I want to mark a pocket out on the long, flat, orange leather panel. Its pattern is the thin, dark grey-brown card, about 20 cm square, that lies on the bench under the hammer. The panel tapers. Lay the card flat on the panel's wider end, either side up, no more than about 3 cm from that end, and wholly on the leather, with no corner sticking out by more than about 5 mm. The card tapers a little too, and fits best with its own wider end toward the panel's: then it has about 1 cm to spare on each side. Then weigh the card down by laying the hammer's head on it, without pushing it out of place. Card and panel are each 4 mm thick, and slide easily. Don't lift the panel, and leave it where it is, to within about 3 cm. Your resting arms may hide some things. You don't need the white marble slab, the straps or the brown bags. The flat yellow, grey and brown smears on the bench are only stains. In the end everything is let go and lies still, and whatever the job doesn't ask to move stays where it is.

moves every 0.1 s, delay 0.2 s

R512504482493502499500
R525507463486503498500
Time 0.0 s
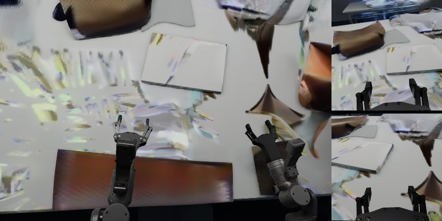C575 R607682289480526594598500520072e626678147 L494652286511527596599501488072e485679158

R532506455485504498500
R531506455485504498500
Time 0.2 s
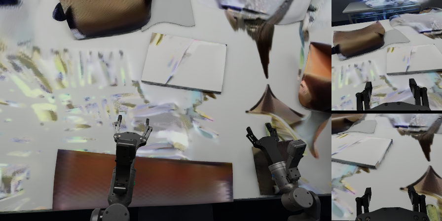C575 R609684285482534592598501519072e627678144 L494652286511527596599501488072e485679158

R530507455484504497494
R531506455485504497494
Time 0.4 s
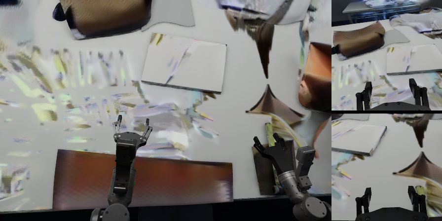C575 R616686275485544588599502516072e630677139 L494652286511527596599501488072e485679158

R531506455485503498494
R531507455484503498500
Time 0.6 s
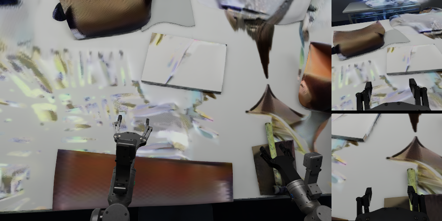C575 R622688266488555583599502513069e632676135 L494652286511527596599501488072e485679158

R532506456484504497500
R534508455484504495500
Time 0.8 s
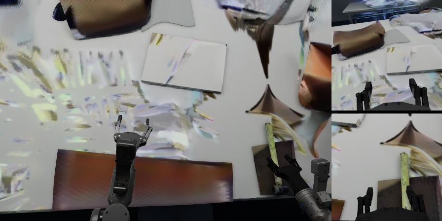C575 R628689257490564576599503511065e637674132 L494652286511527596599501488072e485679158

R524508466488502496500e551462485
R515505480493501496500e528477491
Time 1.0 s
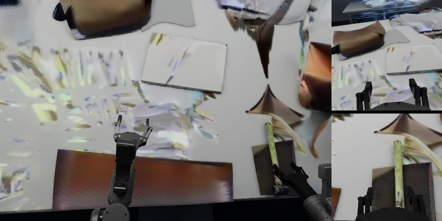C575 R632690250492570571600503508065e647668128 L494652286511527596599501488072e485679158

R506501494498500497500
hold
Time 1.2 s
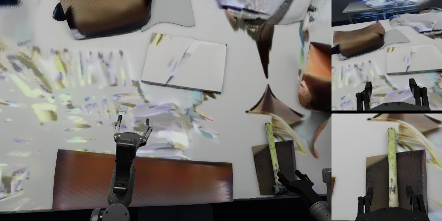C575 R637691244495576565600501507065e656662126 L494652286511527596599501488072e485679158

hold
hold
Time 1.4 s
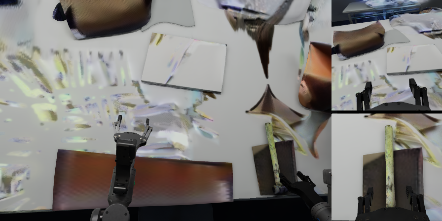C575 R637691243496576565600500507065e657661125 L494652286511527596599501488072e485679158

R501519501500501500488
R502537502500501500488
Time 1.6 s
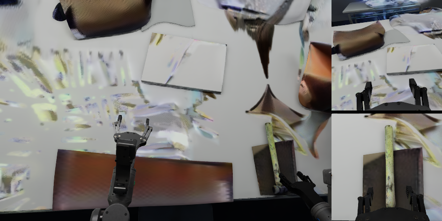C575 R637691243496576565600500507065e657661125 L494652286511527596599501488072e485679158

R502546500498501500485e514486497
R502543500498501500491e513488502
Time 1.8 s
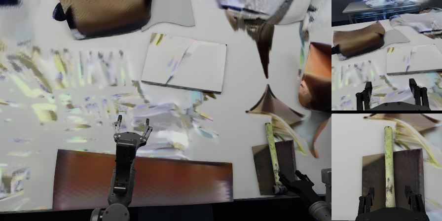C575 R638695245496575566600500506057e658660125 L494652286511527596599501488072e485679158

R502534500498500500495
R501527500
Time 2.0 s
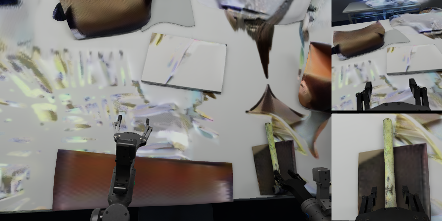C575 R638706245497575566600500505046e661657124 L494652286511527596599501488072e485679158

R501513501499500500460
R500504500500500500460
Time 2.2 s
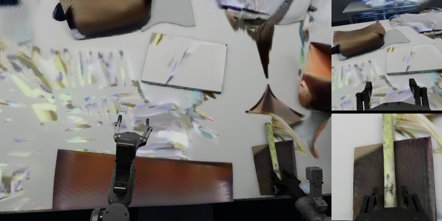C575 R638711245496576565600501505046e662657125 L494652286511527596599501488072e485679158

R500500501500500500469
R500500501500500500478
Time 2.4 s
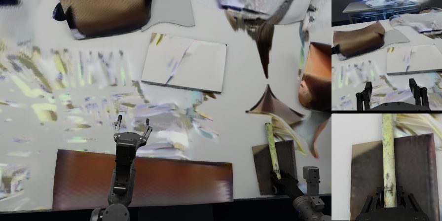C575 R638712245496577564600501505028e662657125 L494652286511527596599501488072e485679158

R500500501500500500478
R500500501500500500478
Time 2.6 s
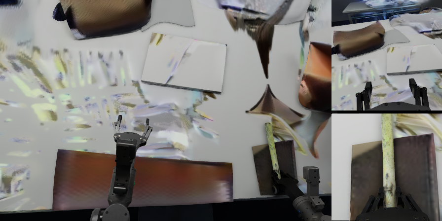C575 R638712245496577564600501505024e662657125 L494652286511527596599501488072e485679158

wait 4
R500481500
R500463500
R483457510503499499490
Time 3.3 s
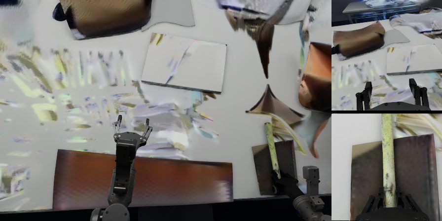C575 R638711244496578562600501505024e662657125 L494652286511527596599501488072e485679158

R467464517503497500490e496511526
R447479522502494502490e494514537
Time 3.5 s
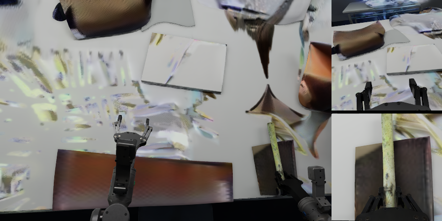C575 R638705245497578563600500505024e661657126 L494652286511527596599501488072e485679158

R444490525502494499490
R437496525501494501490
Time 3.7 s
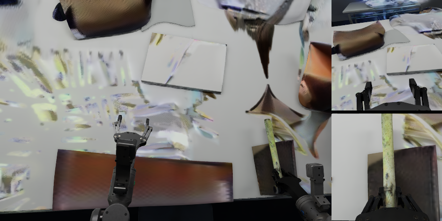C575 R630700248495577563600500507024e659661132 L494652286511527596599501488072e485679158

R437496525501494502490e478516544
R438496525501494501490e481510545
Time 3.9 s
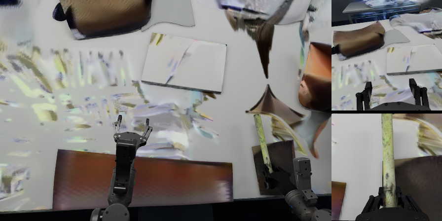C575 R619699252494577563599499511024e656665140 L494652286511527596599501488072e485679158

R440497525501494500490
R438497524501494501490
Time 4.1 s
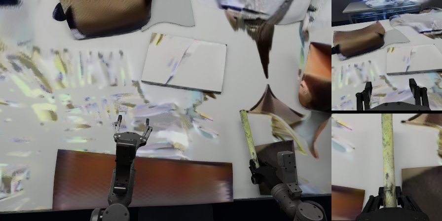C575 R606699257491577563599500515024e651668148 L494652286511527596599501488072e485679158

R439497524501494501490
R439497524501494501490e476497543
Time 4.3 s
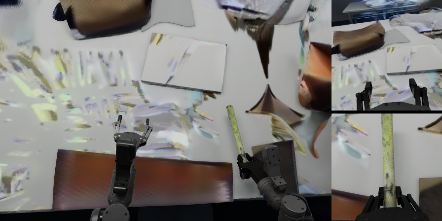C575 R594699261488577562598500519024e645670157 L494652286511527596599501488072e485679158

R440497524501494500490e478491545
R441497525501494499490
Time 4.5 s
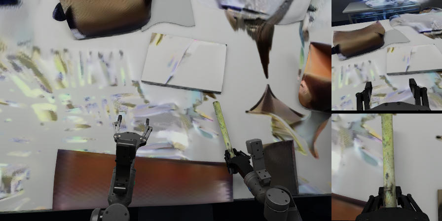C575 R582700266485577562597501523024e638671164 L494652286511527596599501488072e485679158

R439496524501494500490
R439496524501494501490
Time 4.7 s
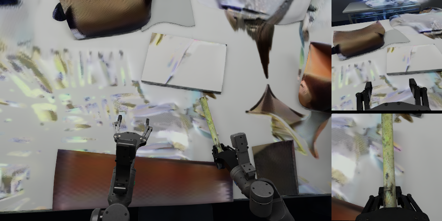C575 R570700270483577561596500526024e633670173 L494652286511527596599501488072e485679158

R440496524501494501490e470480539
R447503521501495500490e476477536
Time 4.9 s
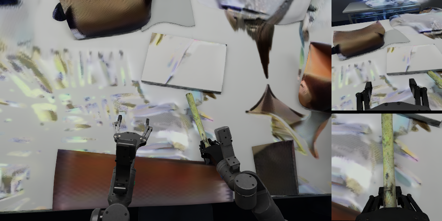C575 R555700276479577560595501532024e624667182 L494652286511527596599501488072e485679158

R455510520502496499490
R474521512
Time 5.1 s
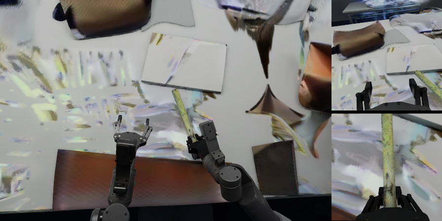C575 R546701279477577560594501534024e620665187 L494652286511527596599501488072e485679158

R489528504
R499526501
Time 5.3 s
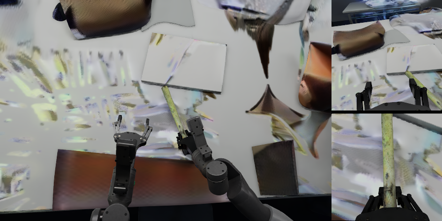C575 R537705283476576560593501537024e615661192 L494652286511527596599501488072e485679158

R499519499e502498503
R498509499500499500521e502497503
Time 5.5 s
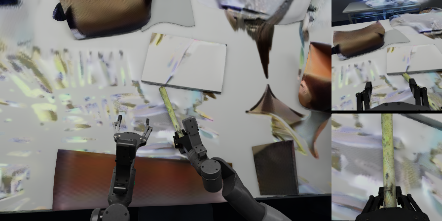C575 R537709283476576560593500536024e614661192 L494652286511527596599501488072e485679158

R500501501500499499521
R501501500500500500518
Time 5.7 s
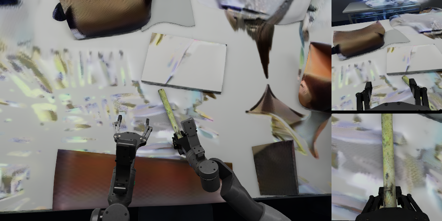C575 R537713283476576560593501537025e615661192 L494652286511527596599501488072e485679158

hold
hold
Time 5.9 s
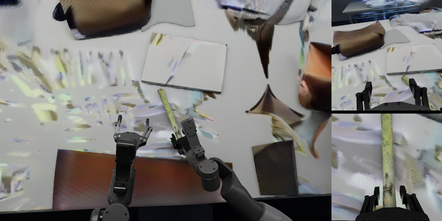C575 R537713283476576560593500537042e615660193 L494652286511527596599501488072e485679158

hold
hold
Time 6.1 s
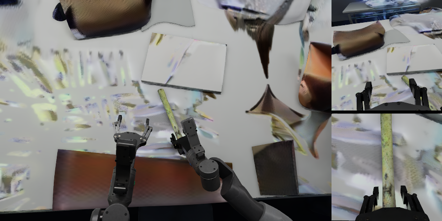C575 R537713283476576560593500537044e615660193 L494652286511527596599501488072e485679158

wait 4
R501478500
R501457500
R519457498500501501500
R539468495500502501500
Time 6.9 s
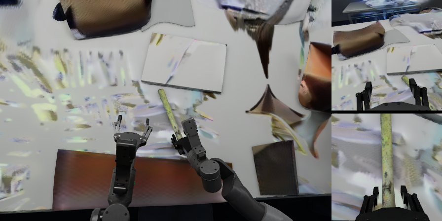C575 R537708283477577559593500537044e616660193 L494652286511527596599501488072e485679158

R557487491499504499507
R560497488499504500507e549500484
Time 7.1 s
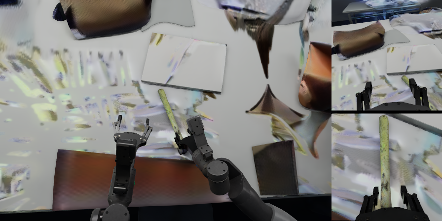C575 R542700282476577559593501536044e619660192 L494652286511527596599501488072e485679158

R562503487499504500508e553495483
R564502489499504498505
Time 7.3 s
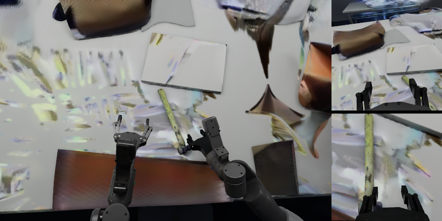C575 R554698280478577559594501534048e628661189 L494652286511527596599501488072e485679158

R562502488499504499506
R562502488499504500500
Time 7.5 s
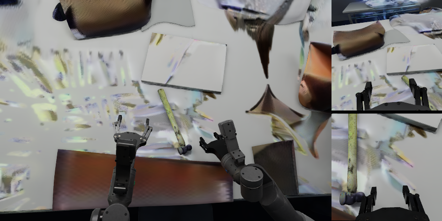C575 R567698278480578560595501531053e638660185 L494652286511527596599501488072e485679158

R563503487499504500506
R563502487499504499505e546475474
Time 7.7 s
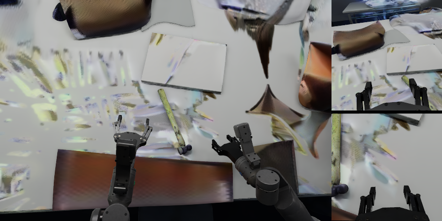C575 R579698275482578560596501529056e647659180 L494652286511527596599501488072e485679158

R564502487498504499507e544470474
R564502488498504498500
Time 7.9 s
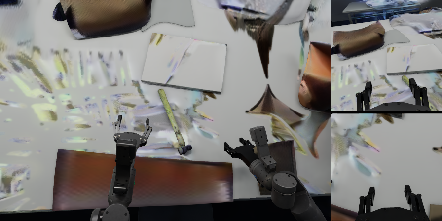C575 R592699273483579560597501526060e656655174 L494652286511527596599501488072e485679158

R564502487499504499506
R563502487499504499500
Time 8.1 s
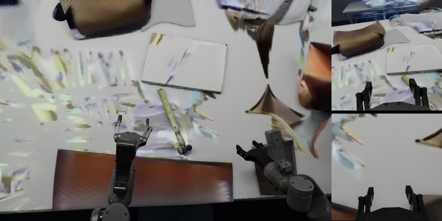C575 R605699270485579559597501523064e665649169 L494652286511527596599501488072e485679158

R566503487498504498506
R564503487498504499500
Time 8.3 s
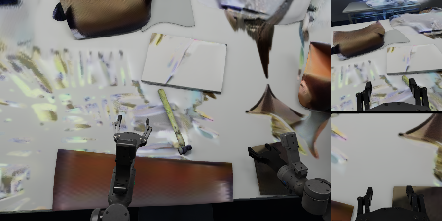C575 R617699268486580559598501521068e672643163 L494652286511527596599501488072e485679158

R541503492499503499500
R516502497
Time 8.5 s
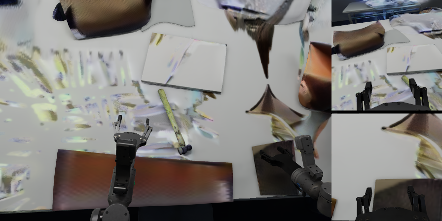C575 R629699265487580558598502519071e677635158 L494652286511527596599501488072e485679158

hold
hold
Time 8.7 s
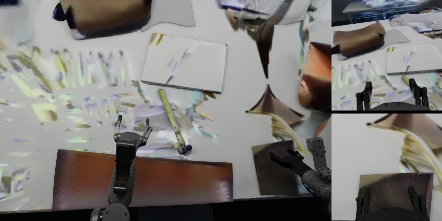C575 R636700264489581558599501517072e679631155 L494652286511527596599501488072e485679158

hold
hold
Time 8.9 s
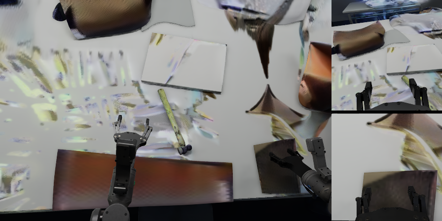C575 R636700264489581558599501517072e680631155 L494652286511527596599501488072e485679158

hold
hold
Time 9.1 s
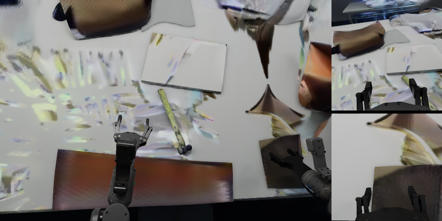C575 R636700264489581558599501517072e680631155 L494652286511527596599501488072e485679158

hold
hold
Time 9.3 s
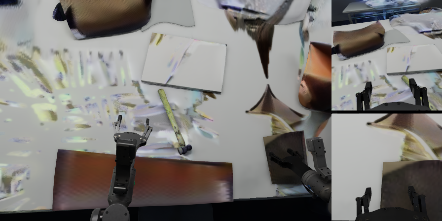C575 R636700264489581558599501517072e680631155 L494652286511527596599501488072e485679158

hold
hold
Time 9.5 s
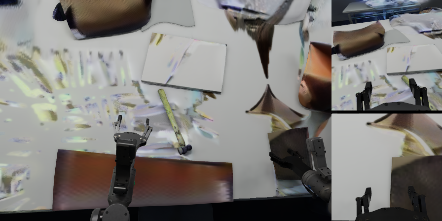C575 R636700264489581558599501517072e680631155 L494652286511527596599501488072e485679158

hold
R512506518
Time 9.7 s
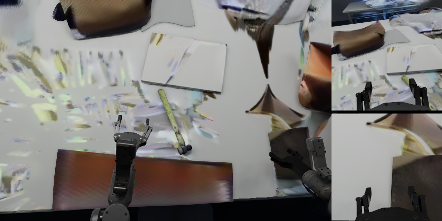C575 R636700264489581558599501517072e680631155 L494652286511527596599501488072e485679158

R525512536
R530515544
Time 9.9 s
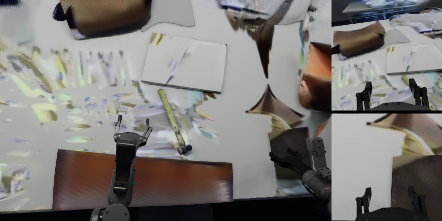C575 R638701266489581558598500518072e678633157 L494652286511527596599501488072e485679158

R529514545
R529514545500502500500
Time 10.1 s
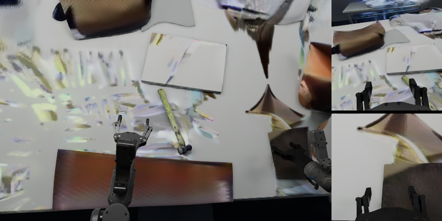C575 R643703273489581558598500518072e677635160 L494652286511527596599501488072e485679158

R529513545
R519513533
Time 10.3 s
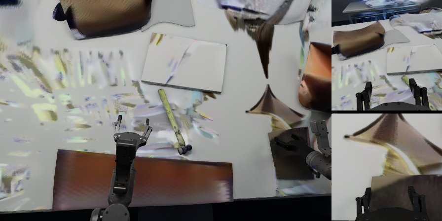C575 R649707282489581558598500517072e673638167 L494652286511527596599501488072e485679158

R511514521
R503514510
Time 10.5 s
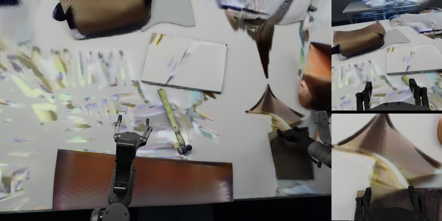C575 R654710290490581558599500516072e670640173 L494652286511527596599501488072e485679158

R500512505
R499507496
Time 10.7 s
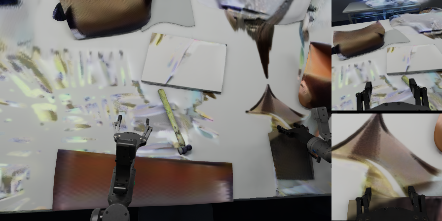C575 R656713293490581558599500516072e667640177 L494652286511527596599501488072e485679158

R500503488
R500502475
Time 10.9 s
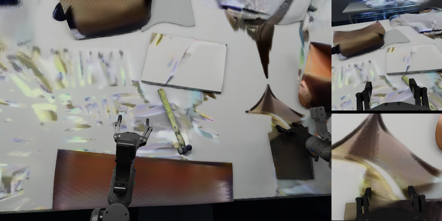C575 R657714294490581558599500516072e667641177 L494652286511527596599501488072e485679158

R499502466500499500500
R498503462500498500500
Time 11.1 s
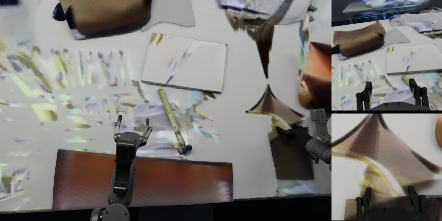C575 R657714291490581558599501516072e669640174 L494652286511527596599501488072e485679158

R498504462
R497503462499498499500e514490470
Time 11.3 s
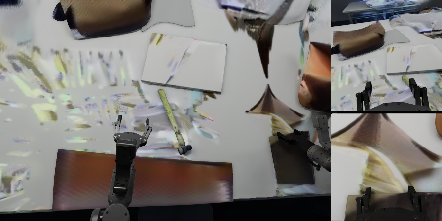C575 R657714284490580559599501516072e672639168 L494652286511527596599501488072e485679158

R497502462e513487471
R497503462499498500500
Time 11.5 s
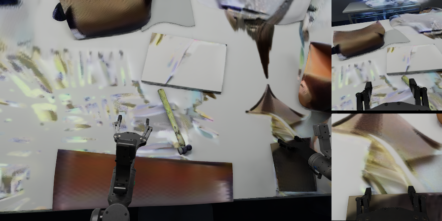C575 R657714275490580559598500517072e676636161 L494652286511527596599501488072e485679158

R498503463
R498503471
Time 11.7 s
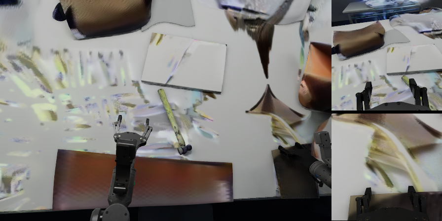C575 R656714270489580558598500518072e678634157 L494652286511527596599501488072e485679158

R498503480
R499499490
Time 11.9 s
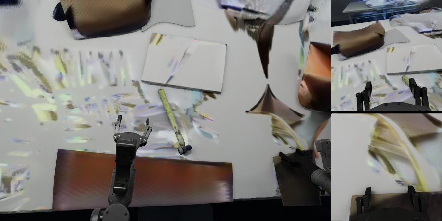C575 R656714263489580558598500519072e680629153 L494652286511527596599501488072e485679158

R499496496
R499497500
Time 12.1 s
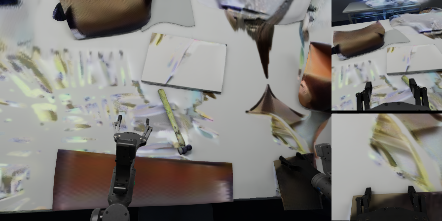C575 R656714260489581558598500519072e682626151 L494652286511527596599501488072e485679158

hold
hold
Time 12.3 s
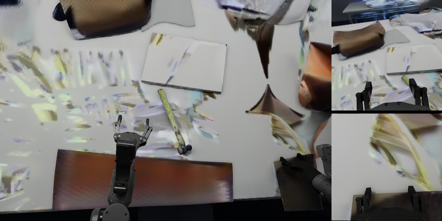C575 R656714260489581558598500519072e682626151 L494652286511527596599501488072e485679158

hold
R499483500501499499500
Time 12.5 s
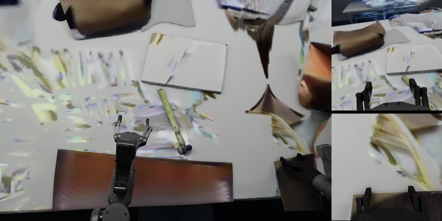C575 R656714260489581557598500519072e682625151 L494652286511527596599501488072e485679158

R499467500502499498500
R502470478512501489494
R503483453520501481494
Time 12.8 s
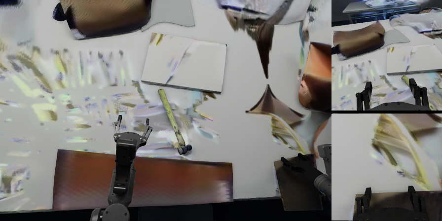C575 R656707260489580559598499519072e683619150 L494652286511527596599501488072e485679158

R498499429518500478490
R498504425517501479493
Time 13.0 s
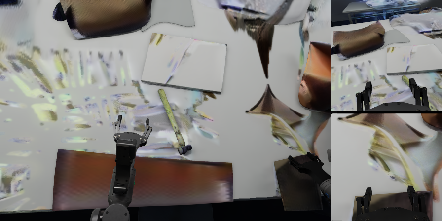C575 R658701258498571570598487516069e684611149 L494652286511527596599501488072e485679158

R497504427517501480489
R499503430518502480493
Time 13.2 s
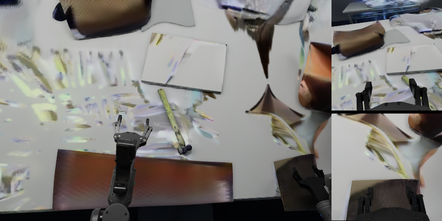C575 R658698245511558581594467511063e684601149 L494652286511527596599501488072e485679158

R500503431519503481490
R502503432519503481493
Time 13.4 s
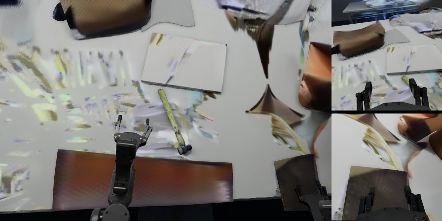C575 R659696232519541589587451504056e684604148 L494652286511527596599501488072e485679158

R504507438516502479490
R515502433519504470493e454555374
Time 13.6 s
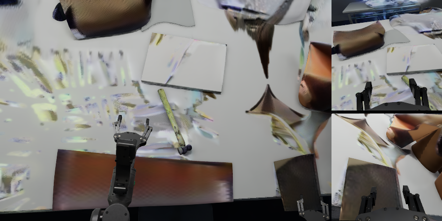C575 R656696219524523594580440495049e684616140 L494652286511527596599501488072e485679158

R529515434510506461492e450543393
R529528446500506458495e456531430
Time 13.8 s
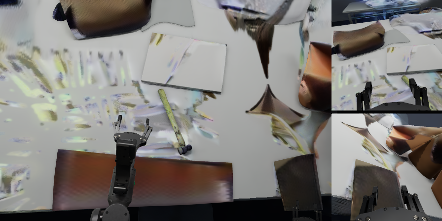C575 R653695215523510597575435489044e680624130 L494652286511527596599501488072e485679158

R519535475492503467495
R509531498490499471500
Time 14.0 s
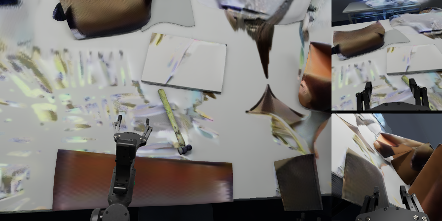C575 R658698203526497596552416483040e672632111 L494652286511527596599501488072e485679158

R505531503489498471500e483520492
R504532503489499471500e480521490
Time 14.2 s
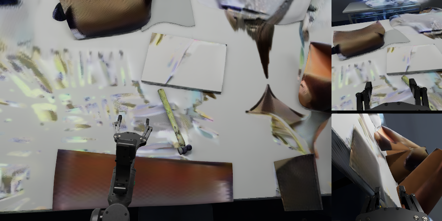C575 R661705199527497596531405488037e667636107 L494652286511527596599501488072e485679158

R507518500494501483500
R503504501499500496500
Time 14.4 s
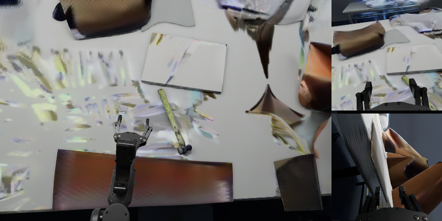C575 R661712200524500597509400497036e664640106 L494652286511527596599501488072e485679158

hold
hold
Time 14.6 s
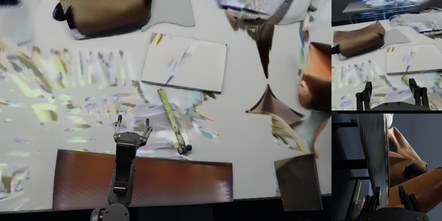C575 R662715200525500597500400500036e662642105 L494652286511527596599501488072e485679158

R503500513500500500492
R506500526500500500492
R509498532501500500489
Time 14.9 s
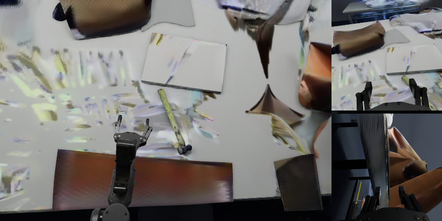C575 R663715202524501597500400501033e663643106 L494652286511527596599501488072e485679158

R509498532501500500493e496511505
R506498519500500500474e494508500
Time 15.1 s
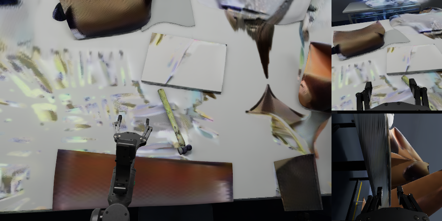C575 R664715206524501597500400501028e663644107 L494652286511527596599501488072e485679158

R503498505501501500478
R499500499500500500489
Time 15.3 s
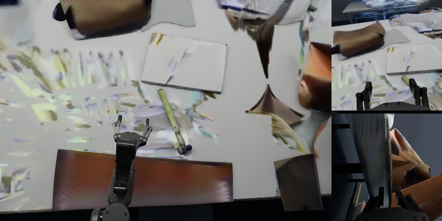C575 R665715212524501597500400501017e663646108 L494652286511527596599501488072e485679158

hold
hold
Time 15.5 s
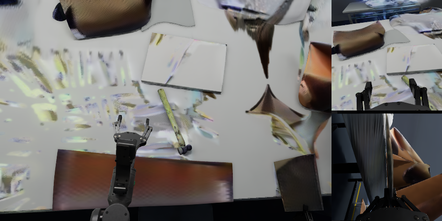C575 R666715213524500597500400500004e662646108 L494652286511527596599501488072e485679158

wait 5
R500480500 L509508485497501489500
R500461500 L518516469495502478500
R487455504501497500498 L521521462494503474492
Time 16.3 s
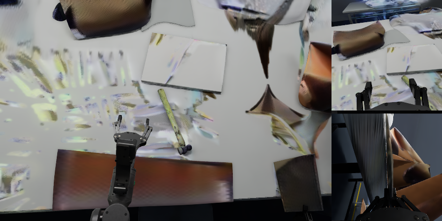C575 R666712213525501597500400501004e663643107 L496653284514528595599495487072e489680155

R474459507500494500498 L519522461494502473492e528506462
R457472512500490501498e507486500 L518521461493502473491e525503460
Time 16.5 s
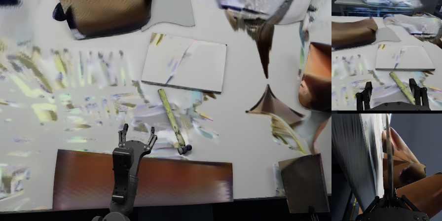C575 R665705213524500597500400500004e666639106 L500656278520528594597480486071e493681151

R444484515500487501498e503500505 L517522462493502475495
R440492517500487501498 L518522462493502475493
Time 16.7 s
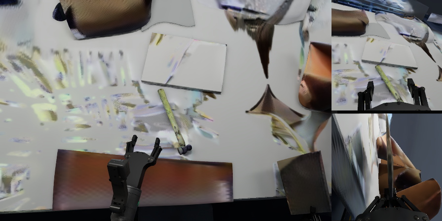C575 R655696216516500599500400500004e668634107 L506661269530527592588456484064e501682142

R437494519501486500498 L519523461493502474495
R436494520501485501498 L518523461493502474493e517490455
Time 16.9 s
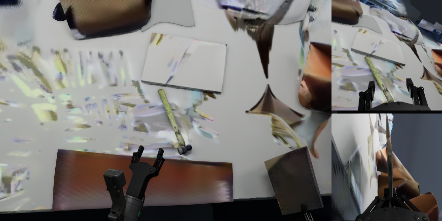C575 R646695218509501600500400501004e669634108 L509663263535525590581444485061e506682136

R437494520501485501498 L518523461492502474495e502488451
R437492521501486501498 L517526461492502476492
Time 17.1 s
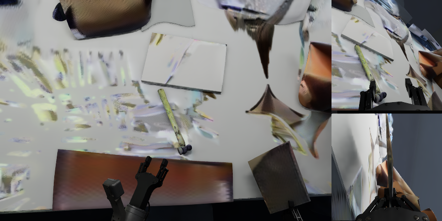C575 R633695221498501600499400501004e669637111 L514667255542521588568428485057e512680128

R437493521501486501498 L518525461492502476495
R436492520501486501498 L519525462492502474493e498480455
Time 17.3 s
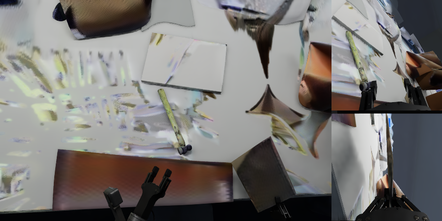C575 R620694225487501599499400501004e670640114 L518671248547517587552416488052e512678118

R436492520501486501498 L521525461492503474495e496479459
R436491521501486501498 L523528464492503476492
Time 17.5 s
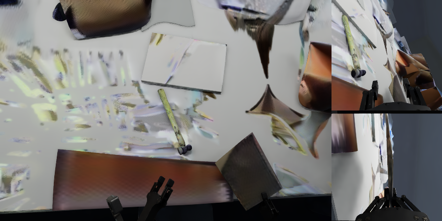C575 R604693230475502597499400502004e668646119 L523675238552509585530405492047e513673108

R437492521501486501498 L523528468493503477495
R437493521501486501498 L520528489496501486494e486496490
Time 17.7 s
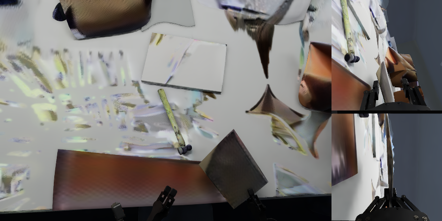C575 R594692232467502594499400502004e667650123 L526679233555505584517402495044e513670102

R437492521502486501498 L517530507497501495500e477507503
R463493514502492501498 L512516507
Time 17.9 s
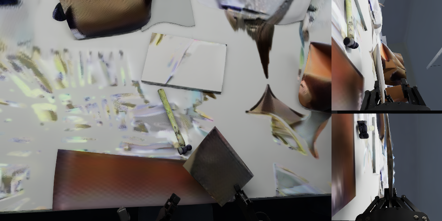C575 R577691237455502589499400502004e663657129 L531686228555500583501400499039e511668099

R489496506 L505503503
hold
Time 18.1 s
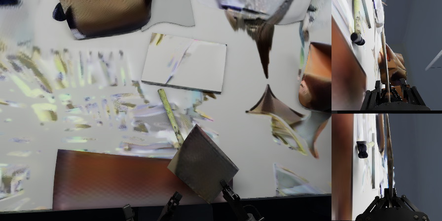C575 R568690240449500586500400500004e660660133 L533690230557500582500400500037e508669099

hold
hold
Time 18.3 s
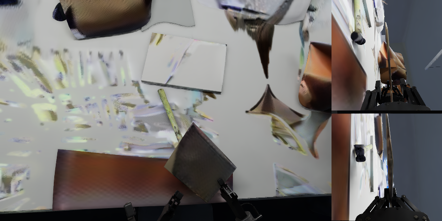C575 R568690240449500586500400500004e659661134 L534690230557500582500400500037e508670100

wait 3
L508500511500500500492
L516500522500500500492
L521498528501500500488e493513520
L520498528501500500491e487513521
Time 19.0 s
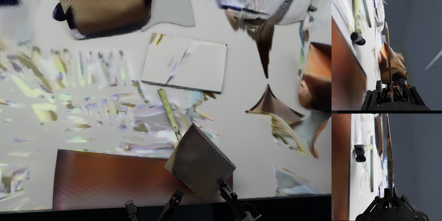C575 R568690240449500586500400500004e659661134 L535690232557500582500400500033e508671102

L514500515500501500473
L505499505500500499477
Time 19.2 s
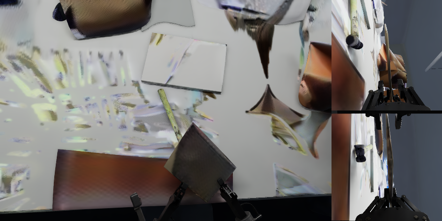C575 R568690240449500586500400500004e659661134 L539690238556500583500400500025e508673106

L500501500500500500489
hold
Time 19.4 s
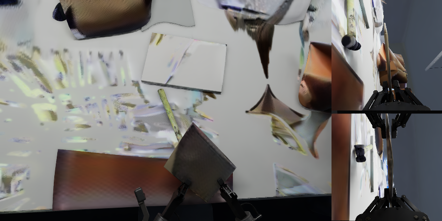C575 R568690240449500586500400500004e659661134 L542690241557500582500400500008e506675108

hold
hold
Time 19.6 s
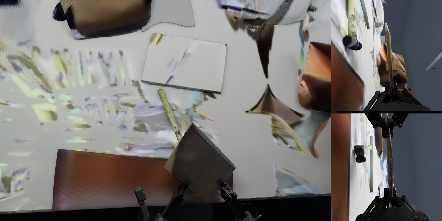C575 R568690240449500586500400500004e659661134 L542690241557500582500400500004e506675108

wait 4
R501500500500500500527
R501500500500500500527
R500500500500500500520
hold
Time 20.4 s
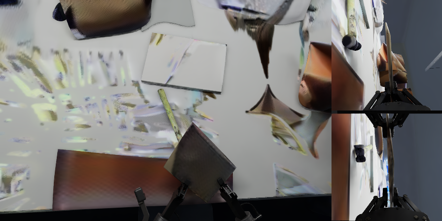C575 R568690240449500586500400500026e659661134 L542690241557499582500400499004e506675108

hold
hold
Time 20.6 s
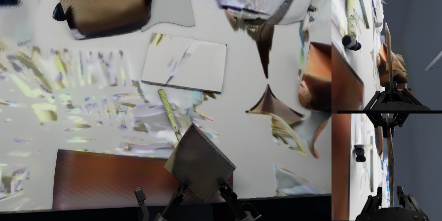C575 R568690240449500586500400500029e659661134 L542690241557499582500400499004e506675108

hold
R507498488 L475503491500494500497
R514496476 L449504483500489500497
R517497470499500500507 L435509478498486501497e478481467
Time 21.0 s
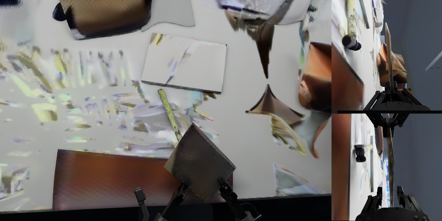C575 R568689239449500586500400500029e660660133 L540689240556499583499400499004e506674107

R516497470499500500507 L436509477499486501497e474480469
R516497470499499499509 L439510476499487501497
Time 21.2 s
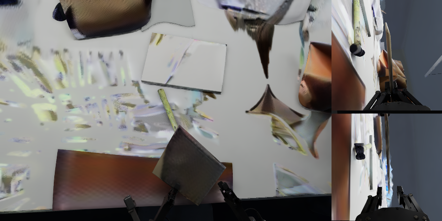C575 R572688234449499586500400499030e663657130 L529690237548498588499400499004e504671102

R517497470499499499505 L438509476499486501497
R517497470499500500506 L436507477499486501497e484480478
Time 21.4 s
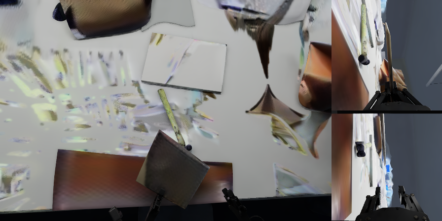C575 R575687228449499586500400500036e667652128 L516691232539499592499400499004e499667096

R517497469 L436508477499486500497e480480480
R510499481 L438510476499487501497
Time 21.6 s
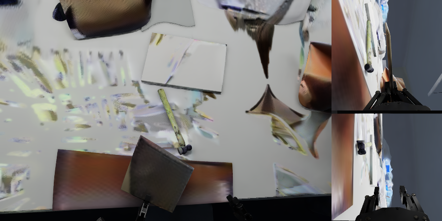C575 R579686221449500586500400500041e671645125 L500692227527498596499400499004e497663091

R502502493 L437510476498486501497
L435508476499486501497
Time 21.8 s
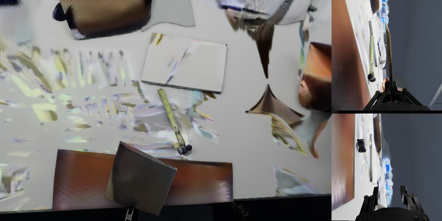C575 R582686217449500586500400500043e673642124 L488693222519498598499400499004e494659088

L435508476499486501497e490488491
L438510477499486501497e488490493
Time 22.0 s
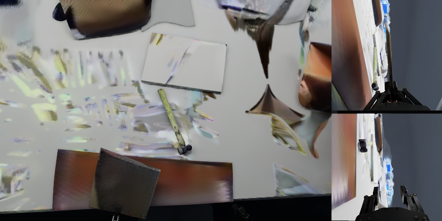C575 R582686216449500586500400500043e673641124 L478694219511499599499400499004e494658086

L442511477499487501497
L457520483499491501497
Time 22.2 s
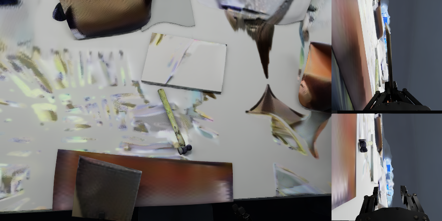C575 R582686216449500586500400500043e673641124 L465695215501499600499400499004e492656085

L471527489499494501497
L486530495499497500497
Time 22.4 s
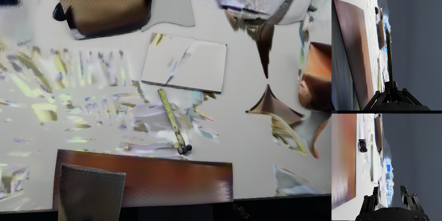C575 R582686217449500586500400500043e673641124 L453699210492499600500400499004e491656085

L495531498
L499519500e492506507
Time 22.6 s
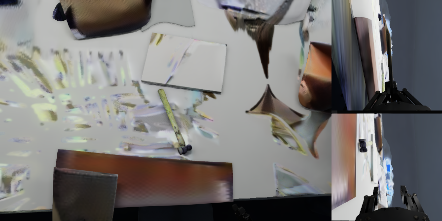C575 R582686217449500586500400500043e673641124 L450703209490500600500400500004e490657086

L499507501e494501502
hold
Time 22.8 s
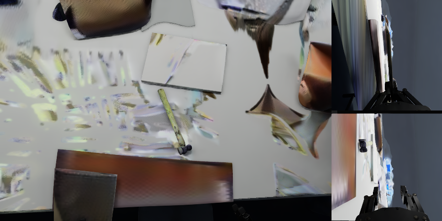C575 R582686216449500586500400500043e673641124 L450709208490500599500400500004e489659088

hold
hold
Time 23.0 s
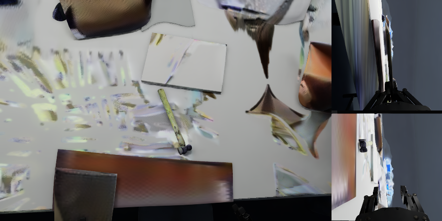C575 R582686216449500586500400500043e673641124 L450709209490500599500400500004e488659089

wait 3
L500505498
L500510497
L500511498
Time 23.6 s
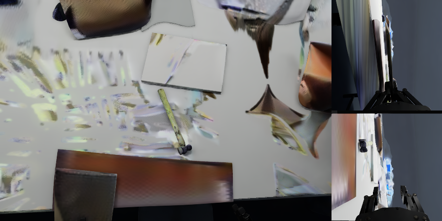C575 R582686216449500586500400500043e673641124 L450710208489500599500400500004e488659089

L500509500
L500505501500500500523
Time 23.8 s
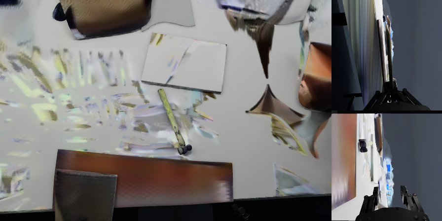C575 R582686216449500586500400500043e673641124 L450713208489500599500400500004e488660089

L501501501500500500523
L500499501501500500518
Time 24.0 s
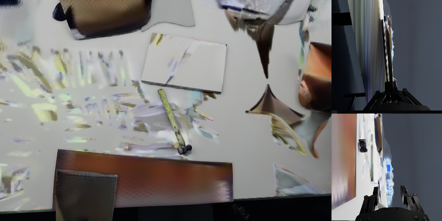C575 R582686216449500586500400500043e673641124 L450714208489500599500400500006e488661090

hold
hold
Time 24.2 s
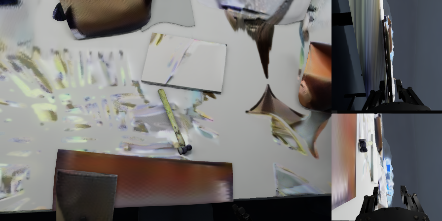C575 R582686216449500586500400500043e673641124 L450714208489500599500400500024e488661090

hold
hold
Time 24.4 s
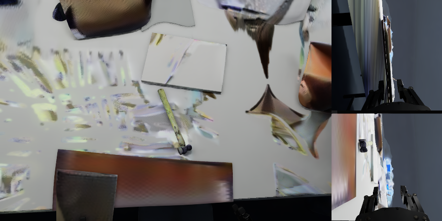C575 R582686216449500586500400500043e673641124 L449714208489499599500400499026e488661090

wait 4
L502501484499500500505
L504501468499500500505
L503501469498500510509
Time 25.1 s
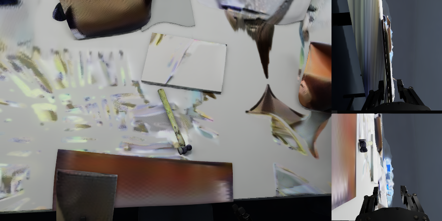C575 R582686216449500586500400500043e673641124 L450714207489499599500400499027e488660090

L500500479498501521507
L498498488498502527511
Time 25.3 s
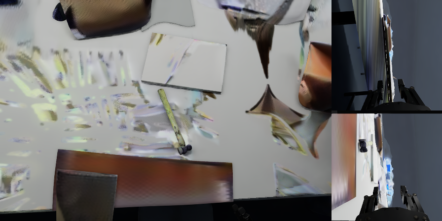C575 R582686216449500586500400500043e673641124 L451714201490500600502400500031e489658087

L497499491496502530507
L497498494496502533511
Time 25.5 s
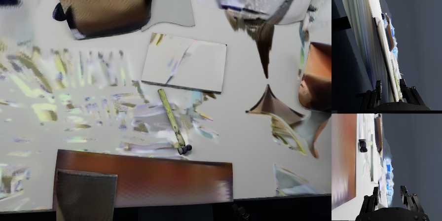C575 R582686216449500586500400500043e673641124 L452714198492500600520402502037e489656085

L497497496497503535508
L497497497497503536512
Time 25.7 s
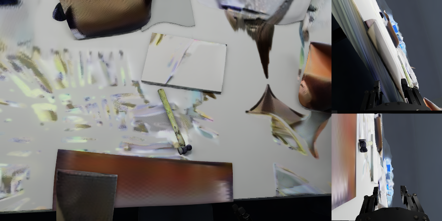C575 R582686216449500586500400500043e673641124 L452715196494502600542409504043e489655085

L497497497496503537508
L498497497496503535511
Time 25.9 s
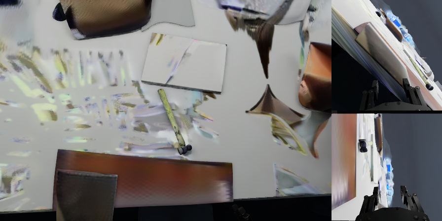C575 R582686216449500586500400500043e673641124 L452714196496503600570429505052e489654084

L497496497497503533508
L497497498497502531510
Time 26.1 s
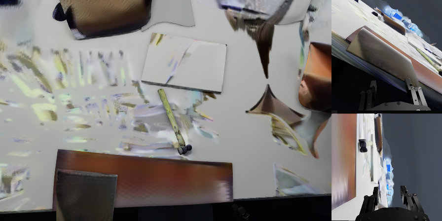C575 R582686216449500586500400500043e673641124 L452715195498506600586450505058e489653083

L497497499497502529507
L498497501498502524508e497496498
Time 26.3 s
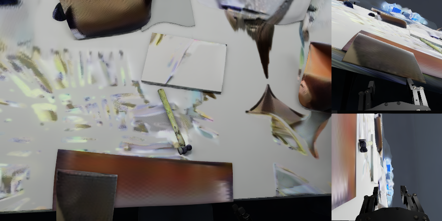C575 R582686216449500586500400500043e673641124 L452714195498508600594466504063e489653083

L497497503499501521505e497497499
L500498510499501511500
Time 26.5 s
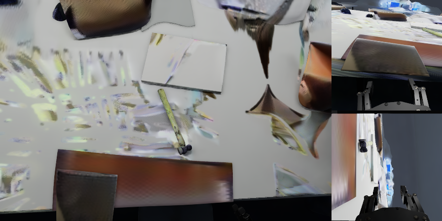C575 R582686216449500586500400500043e673641124 L451714195498510599599490503070e488652082

L500498515
L501497512
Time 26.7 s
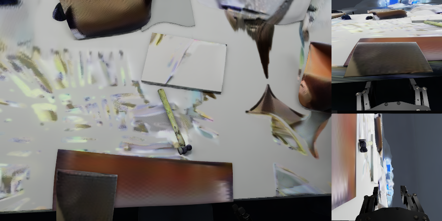C575 R582686216449500586500400500043e673641124 L451714197497511599600500503072e488652083

L501498504
hold
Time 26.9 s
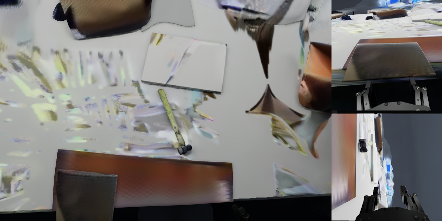C575 R582686216449500586500400500043e673641124 L451714199497511599600500503072e487653083

hold
L500499503
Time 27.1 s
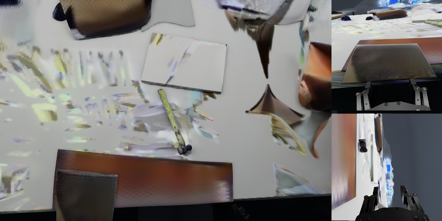C575 R582686216449500586500400500043e673641124 L451714200497511599600500503072e487653083

L499499506
L499498513
L500496518
L500495520
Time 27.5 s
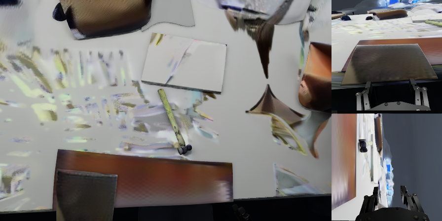C575 R582686216449500586500400500043e673641124 L451714202497512599600500503072e487654084

L500496520
L500497521
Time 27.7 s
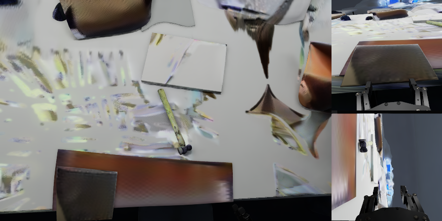C575 R582686216449500586500400500043e673641124 L451713206497511599600500503072e486656086

L501497521
L501497512
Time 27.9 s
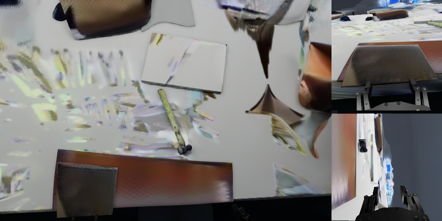C575 R582686216449500586500400500043e673641124 L450713208497512599600500503072e485657087

L501498504
hold
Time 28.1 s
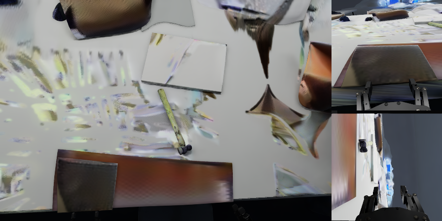C575 R582686216449500586500400500043e673641124 L451713212497511599600500503072e485658088

hold
L500500505
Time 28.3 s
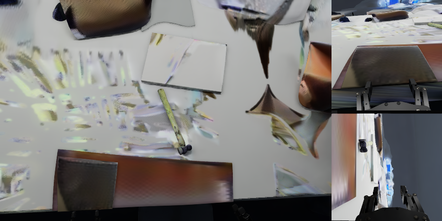C575 R582686216449500586500400500043e673641124 L451713212497511599600500503072e485658089

L500499508
L500500510
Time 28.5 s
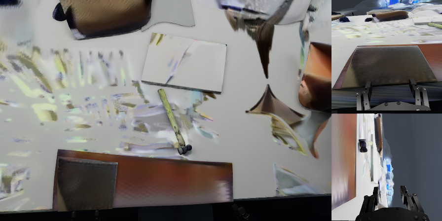C575 R582686216449500586500400500043e673641124 L451713213497511599600500503072e485659089

L500501510
L500501506
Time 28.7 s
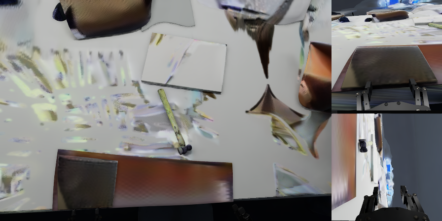C575 R582686216449500586500400500043e673641124 L451712215497511599600500503072e484659090

hold
hold
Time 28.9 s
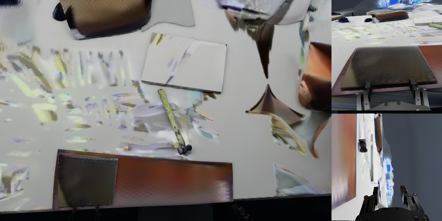C575 R582686216449500586500400500043e673641124 L451712216498511599600500502072e484660091

hold
hold
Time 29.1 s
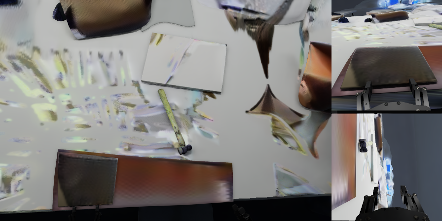C575 R582686216449500586500400500043e673641124 L451713217498511599600500502072e484660091

hold
L501491499
L503482498
L509471505
L514466512
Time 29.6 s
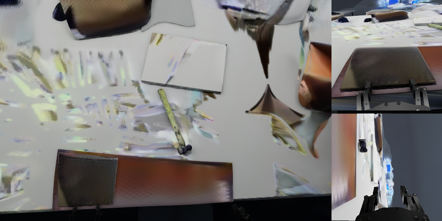C575 R582686216449500586500400500043e673641124 L451711217498511599600500502072e484660090

L529473524496498499500
L541484531492495498500
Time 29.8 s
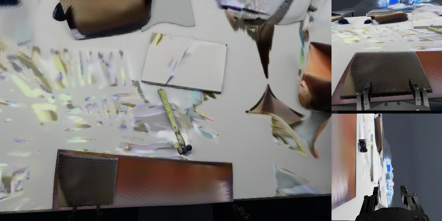C575 R582686216449500586500400500043e673641124 L454703219498512599600500503072e485658088

L552487537492495497500
L553489540492495497500
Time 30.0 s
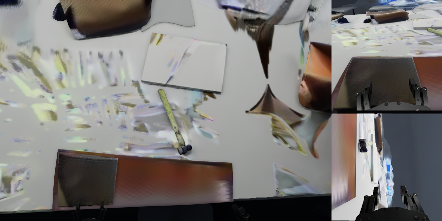C575 R582686216449500586500400500043e673641124 L459702223494517598600500506072e487658088

L554490541492495497500
L555489541492495496500e508530538
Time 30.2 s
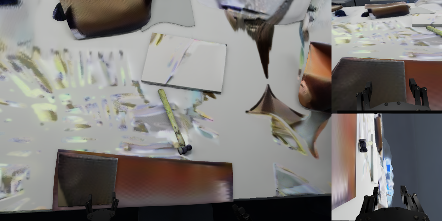C575 R582686216449500586500400500043e673641124 L469701231490525596599499510072e490662091

L555489542492496496495e508531546
L556489542492497497495
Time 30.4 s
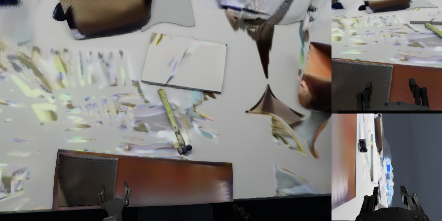C575 R582686216449500586500400500043e673641124 L479701238486533593599499515072e493668097

L555490542492495497495
L555491542492495496500e533521566
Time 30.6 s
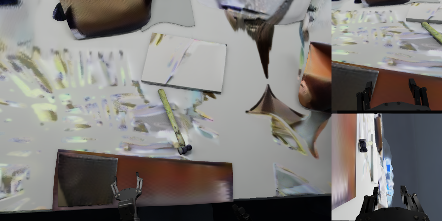C575 R582686216449500586500400500043e673641124 L489700246483540590598499519069e496674107

L556491542491495496500e533513568
L554491543491496497500
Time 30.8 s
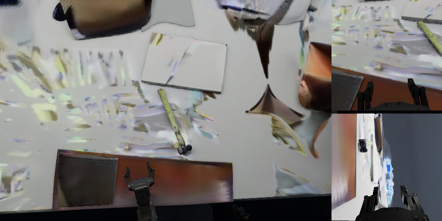C575 R582686216449500586500400500043e673641124 L499699254480547586597499524067e503679119

L557491543491496496500
L554493542491495497500
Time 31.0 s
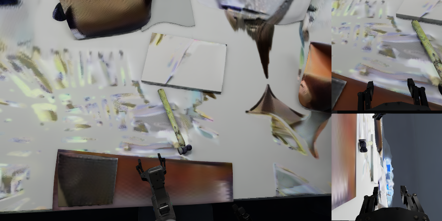C575 R582686216449500586500400500043e673641124 L509698262477554581596499528066e509681133

L552491543491496499500
L551490543491496499500
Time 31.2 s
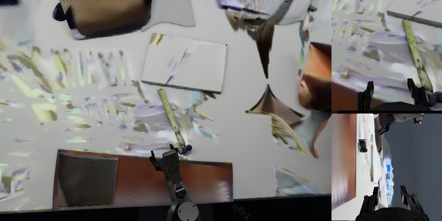C575 R582686216449500586500400500043e673641124 L521698269476561575595498532066e514680148

L530491527496497500500
L508491512
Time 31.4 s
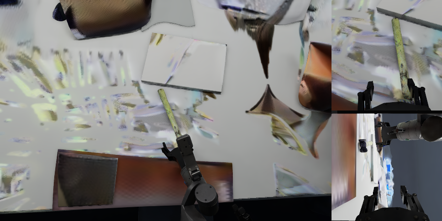C575 R582686216449500586500400500043e673641124 L531698277475567569593499536066e514677164

hold
hold
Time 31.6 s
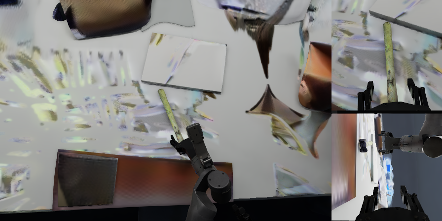C575 R582686216449500586500400500043e673641124 L536696282473568568593500537066e514673174

hold
hold
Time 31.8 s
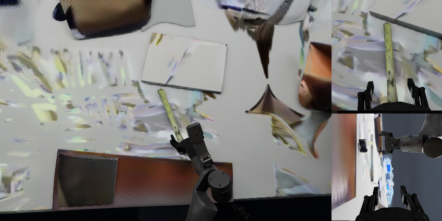C575 R582686216449500586500400500043e673641124 L536696282473568568593500537066e514672174

L500516502500501500484
L499531505500501500484
L496537504499500501485
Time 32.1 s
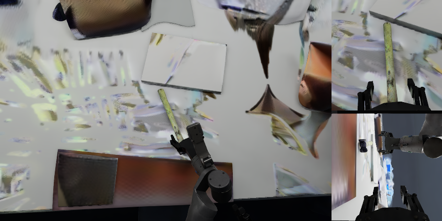C575 R582686216449500586500400500043e673641124 L537697283474568569593499537061e513673174

L498533504499500500493
L499525503e488500505
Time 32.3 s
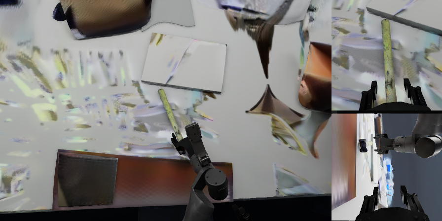C575 R582686216449500586500400500043e673641124 L536703284474568568593499537051e512673174

L498520502e487499506
L497509502501501502460
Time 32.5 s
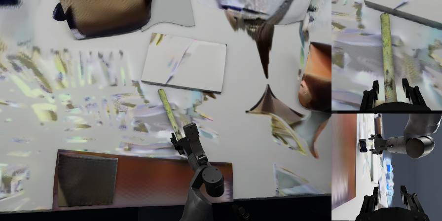C575 R582686216449500586500400500043e673641124 L536711284475569568593499537046e510673174

L500503500500501501460
L500500500500500500468
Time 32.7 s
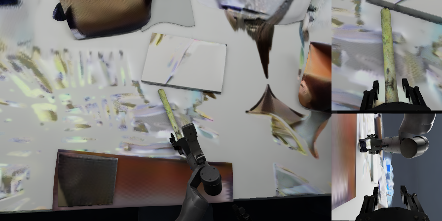C575 R582686216449500586500400500043e673641124 L536712285474569568593500536039e509673175

L500500500500500500478
L500500500500500500478
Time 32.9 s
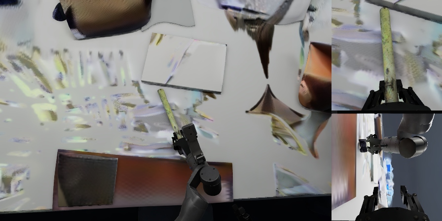C575 R582686216449500586500400500043e673641124 L536713285474568568593500536023e508673175

L500500500500500500478
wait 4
L499481500
L498463500
L482460497502501499490
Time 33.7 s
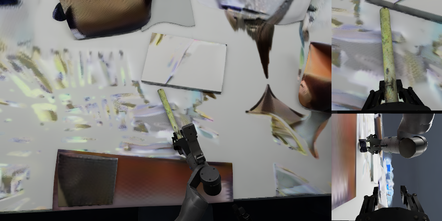C575 R582686216449500586500400500043e673641124 L535712284473569568593501536023e508673175

L465468491502502499490
L445485484500501500490
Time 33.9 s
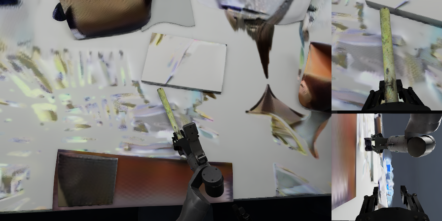C575 R582686216449500586500400500043e673641124 L534705284474569568594501535023e507673175

L441494483500502499490
L438498482500502500490
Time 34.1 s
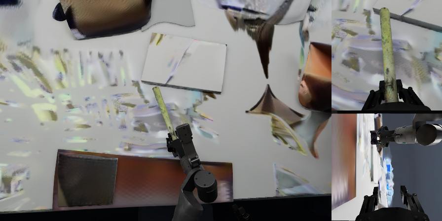C575 R582686216449500586500400500043e673641124 L524699280476569568594500533023e500675171

L439498481501502500490
L440497481501502500490e465504467
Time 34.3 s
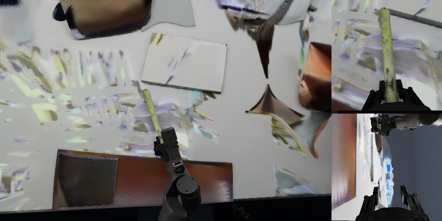C575 R582686216449500586500400500043e673641124 L511699277477569568595500531023e492677165

L438498480500502500490e466500467
L438498480500502500490
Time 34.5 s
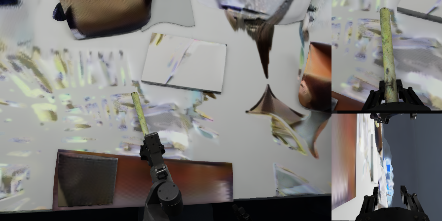C575 R582686216449500586500400500043e673641124 L500699273479569569596500529023e484678159

L437497481500502501490
L438497481500502501490
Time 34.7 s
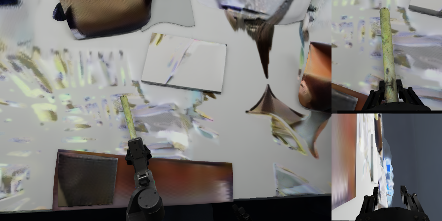C575 R582686216449500586500400500043e673641124 L491699270481570569596499527023e478677154

L438497480500502501490
L437497480500502501490e449468467
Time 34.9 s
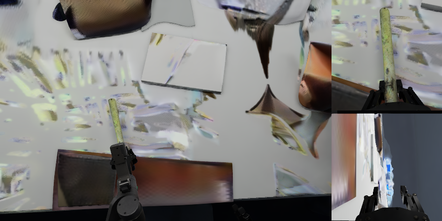C575 R582686216449500586500400500043e673641124 L479699266482570569597499525023e469675148

L437497480500502501490e451463467
L443504483500502502490
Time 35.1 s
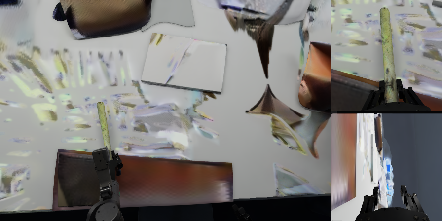C575 R582686216449500586500400500043e673641124 L467699262484570570597499523023e460670142

L451512484
L471522490499501500490
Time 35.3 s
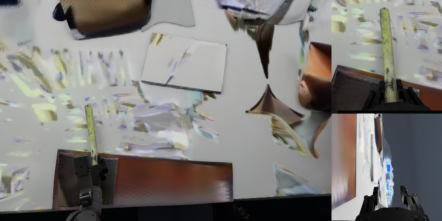C575 R582686216449500586500400500043e673641124 L456699258486570570598499521023e451663136

L487528496
L498524499
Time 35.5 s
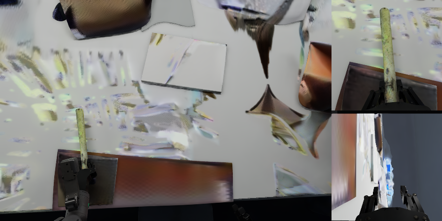C575 R582686216449500586500400500043e673641124 L447703256486570570598499520023e447659132

L501517499
L501506501501500500521
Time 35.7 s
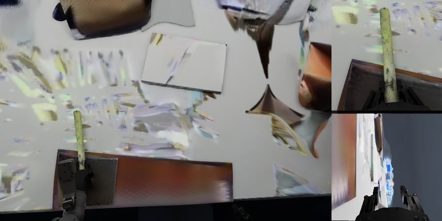C575 R582686216449500586500400500043e673641124 L445708255486570570598500520023e446658131

L501501501501500500521
L501500500500500500518
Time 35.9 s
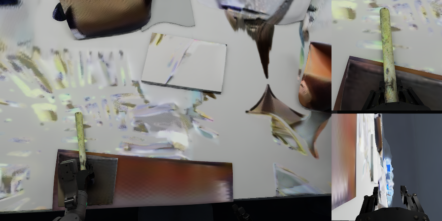C575 R582686216449500586500400500043e673641124 L445711255486570570598500520024e447658130

hold
hold
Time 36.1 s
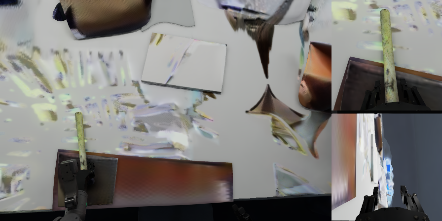C575 R582686216449500586500400500043e673641124 L445711255486570570598500520043e447658130

hold
hold
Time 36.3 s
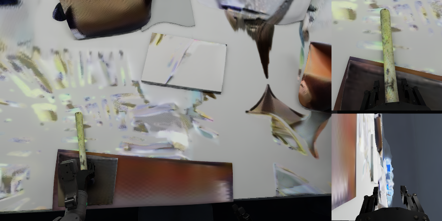C575 R582686216449500586500400500043e673641124 L445711255486570570598500520043e447658130

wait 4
L500484494
L500468487
L497458486502500501508
L497459485501500501507
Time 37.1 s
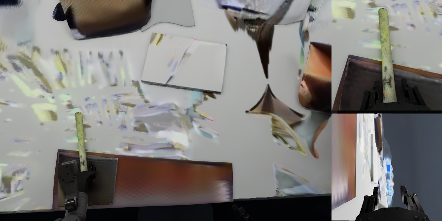C575 R582686216449500586500400500043e673641124 L446708253487571569598499520043e446657129

L498460484500500501508
L498458485501500501505
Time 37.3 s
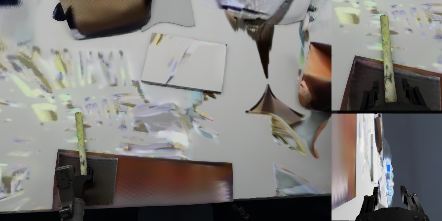C575 R582686216449500586500400500043e673641124 L446698249487571570598499520050e446656125

L497474492
L497491498e497495497
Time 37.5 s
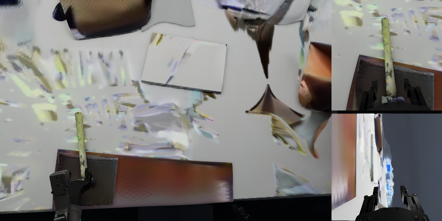C575 R582686216449500586500400500043e673641124 L447692247487571569598499519052e446655124

Le496495498
L498499500
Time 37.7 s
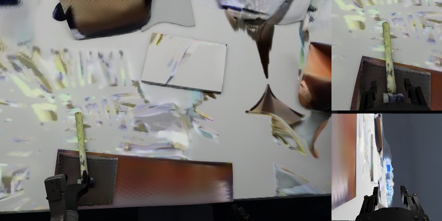C575 R582686216449500586500400500043e673641124 L446687245487570570598499519054e446655123

L498498500
L498498500
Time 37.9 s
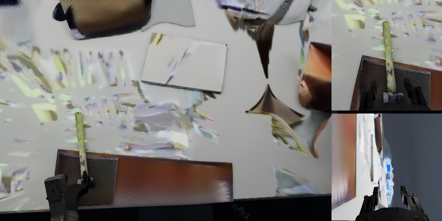C575 R582686216449500586500400500043e673641124 L446688245486570570598499520054e445654122

hold
hold
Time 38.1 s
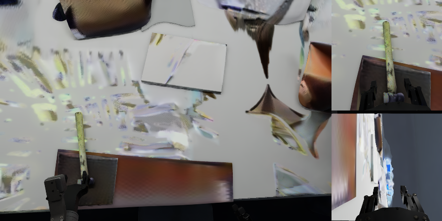C575 R582686216449500586500400500043e673641124 L446687245486570570598500520054e445654122

hold
hold
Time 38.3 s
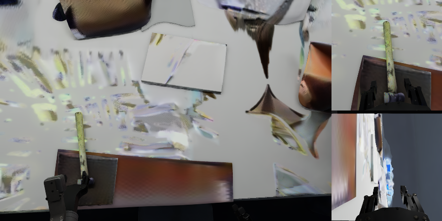C575 R582686216449500586500400500043e673641124 L446687245486570570598500520054e445654122

hold
hold
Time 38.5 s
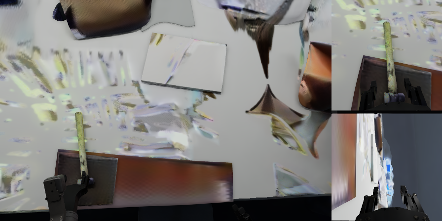C575 R582686216449500586500400500043e673641124 L446687245486570570598500520054e445654122

hold
hold
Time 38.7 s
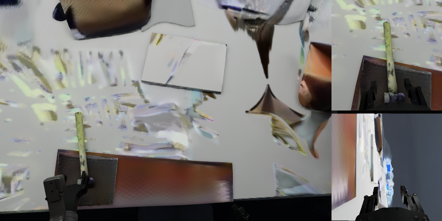C575 R582686216449500586500400500043e673641124 L446687245486570570598500520054e445654122

hold
hold
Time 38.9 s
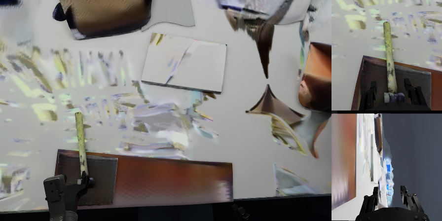C575 R582686216449500586500400500043e673641124 L446687245486570570598500520054e445654122

hold
hold
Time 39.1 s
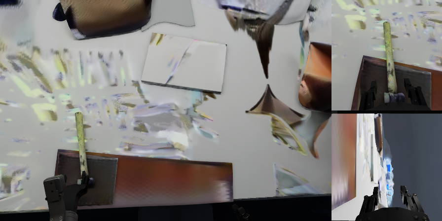C575 R582686216449500586500400500043e673641124 L446687245486570570598500520054e445654122

hold
hold
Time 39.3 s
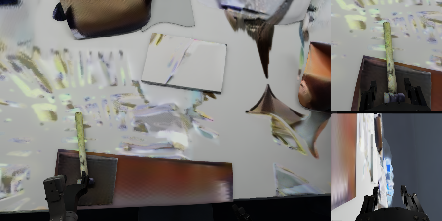C575 R582686216449500586500400500043e673641124 L446687245486570570598500520054e445653122

done
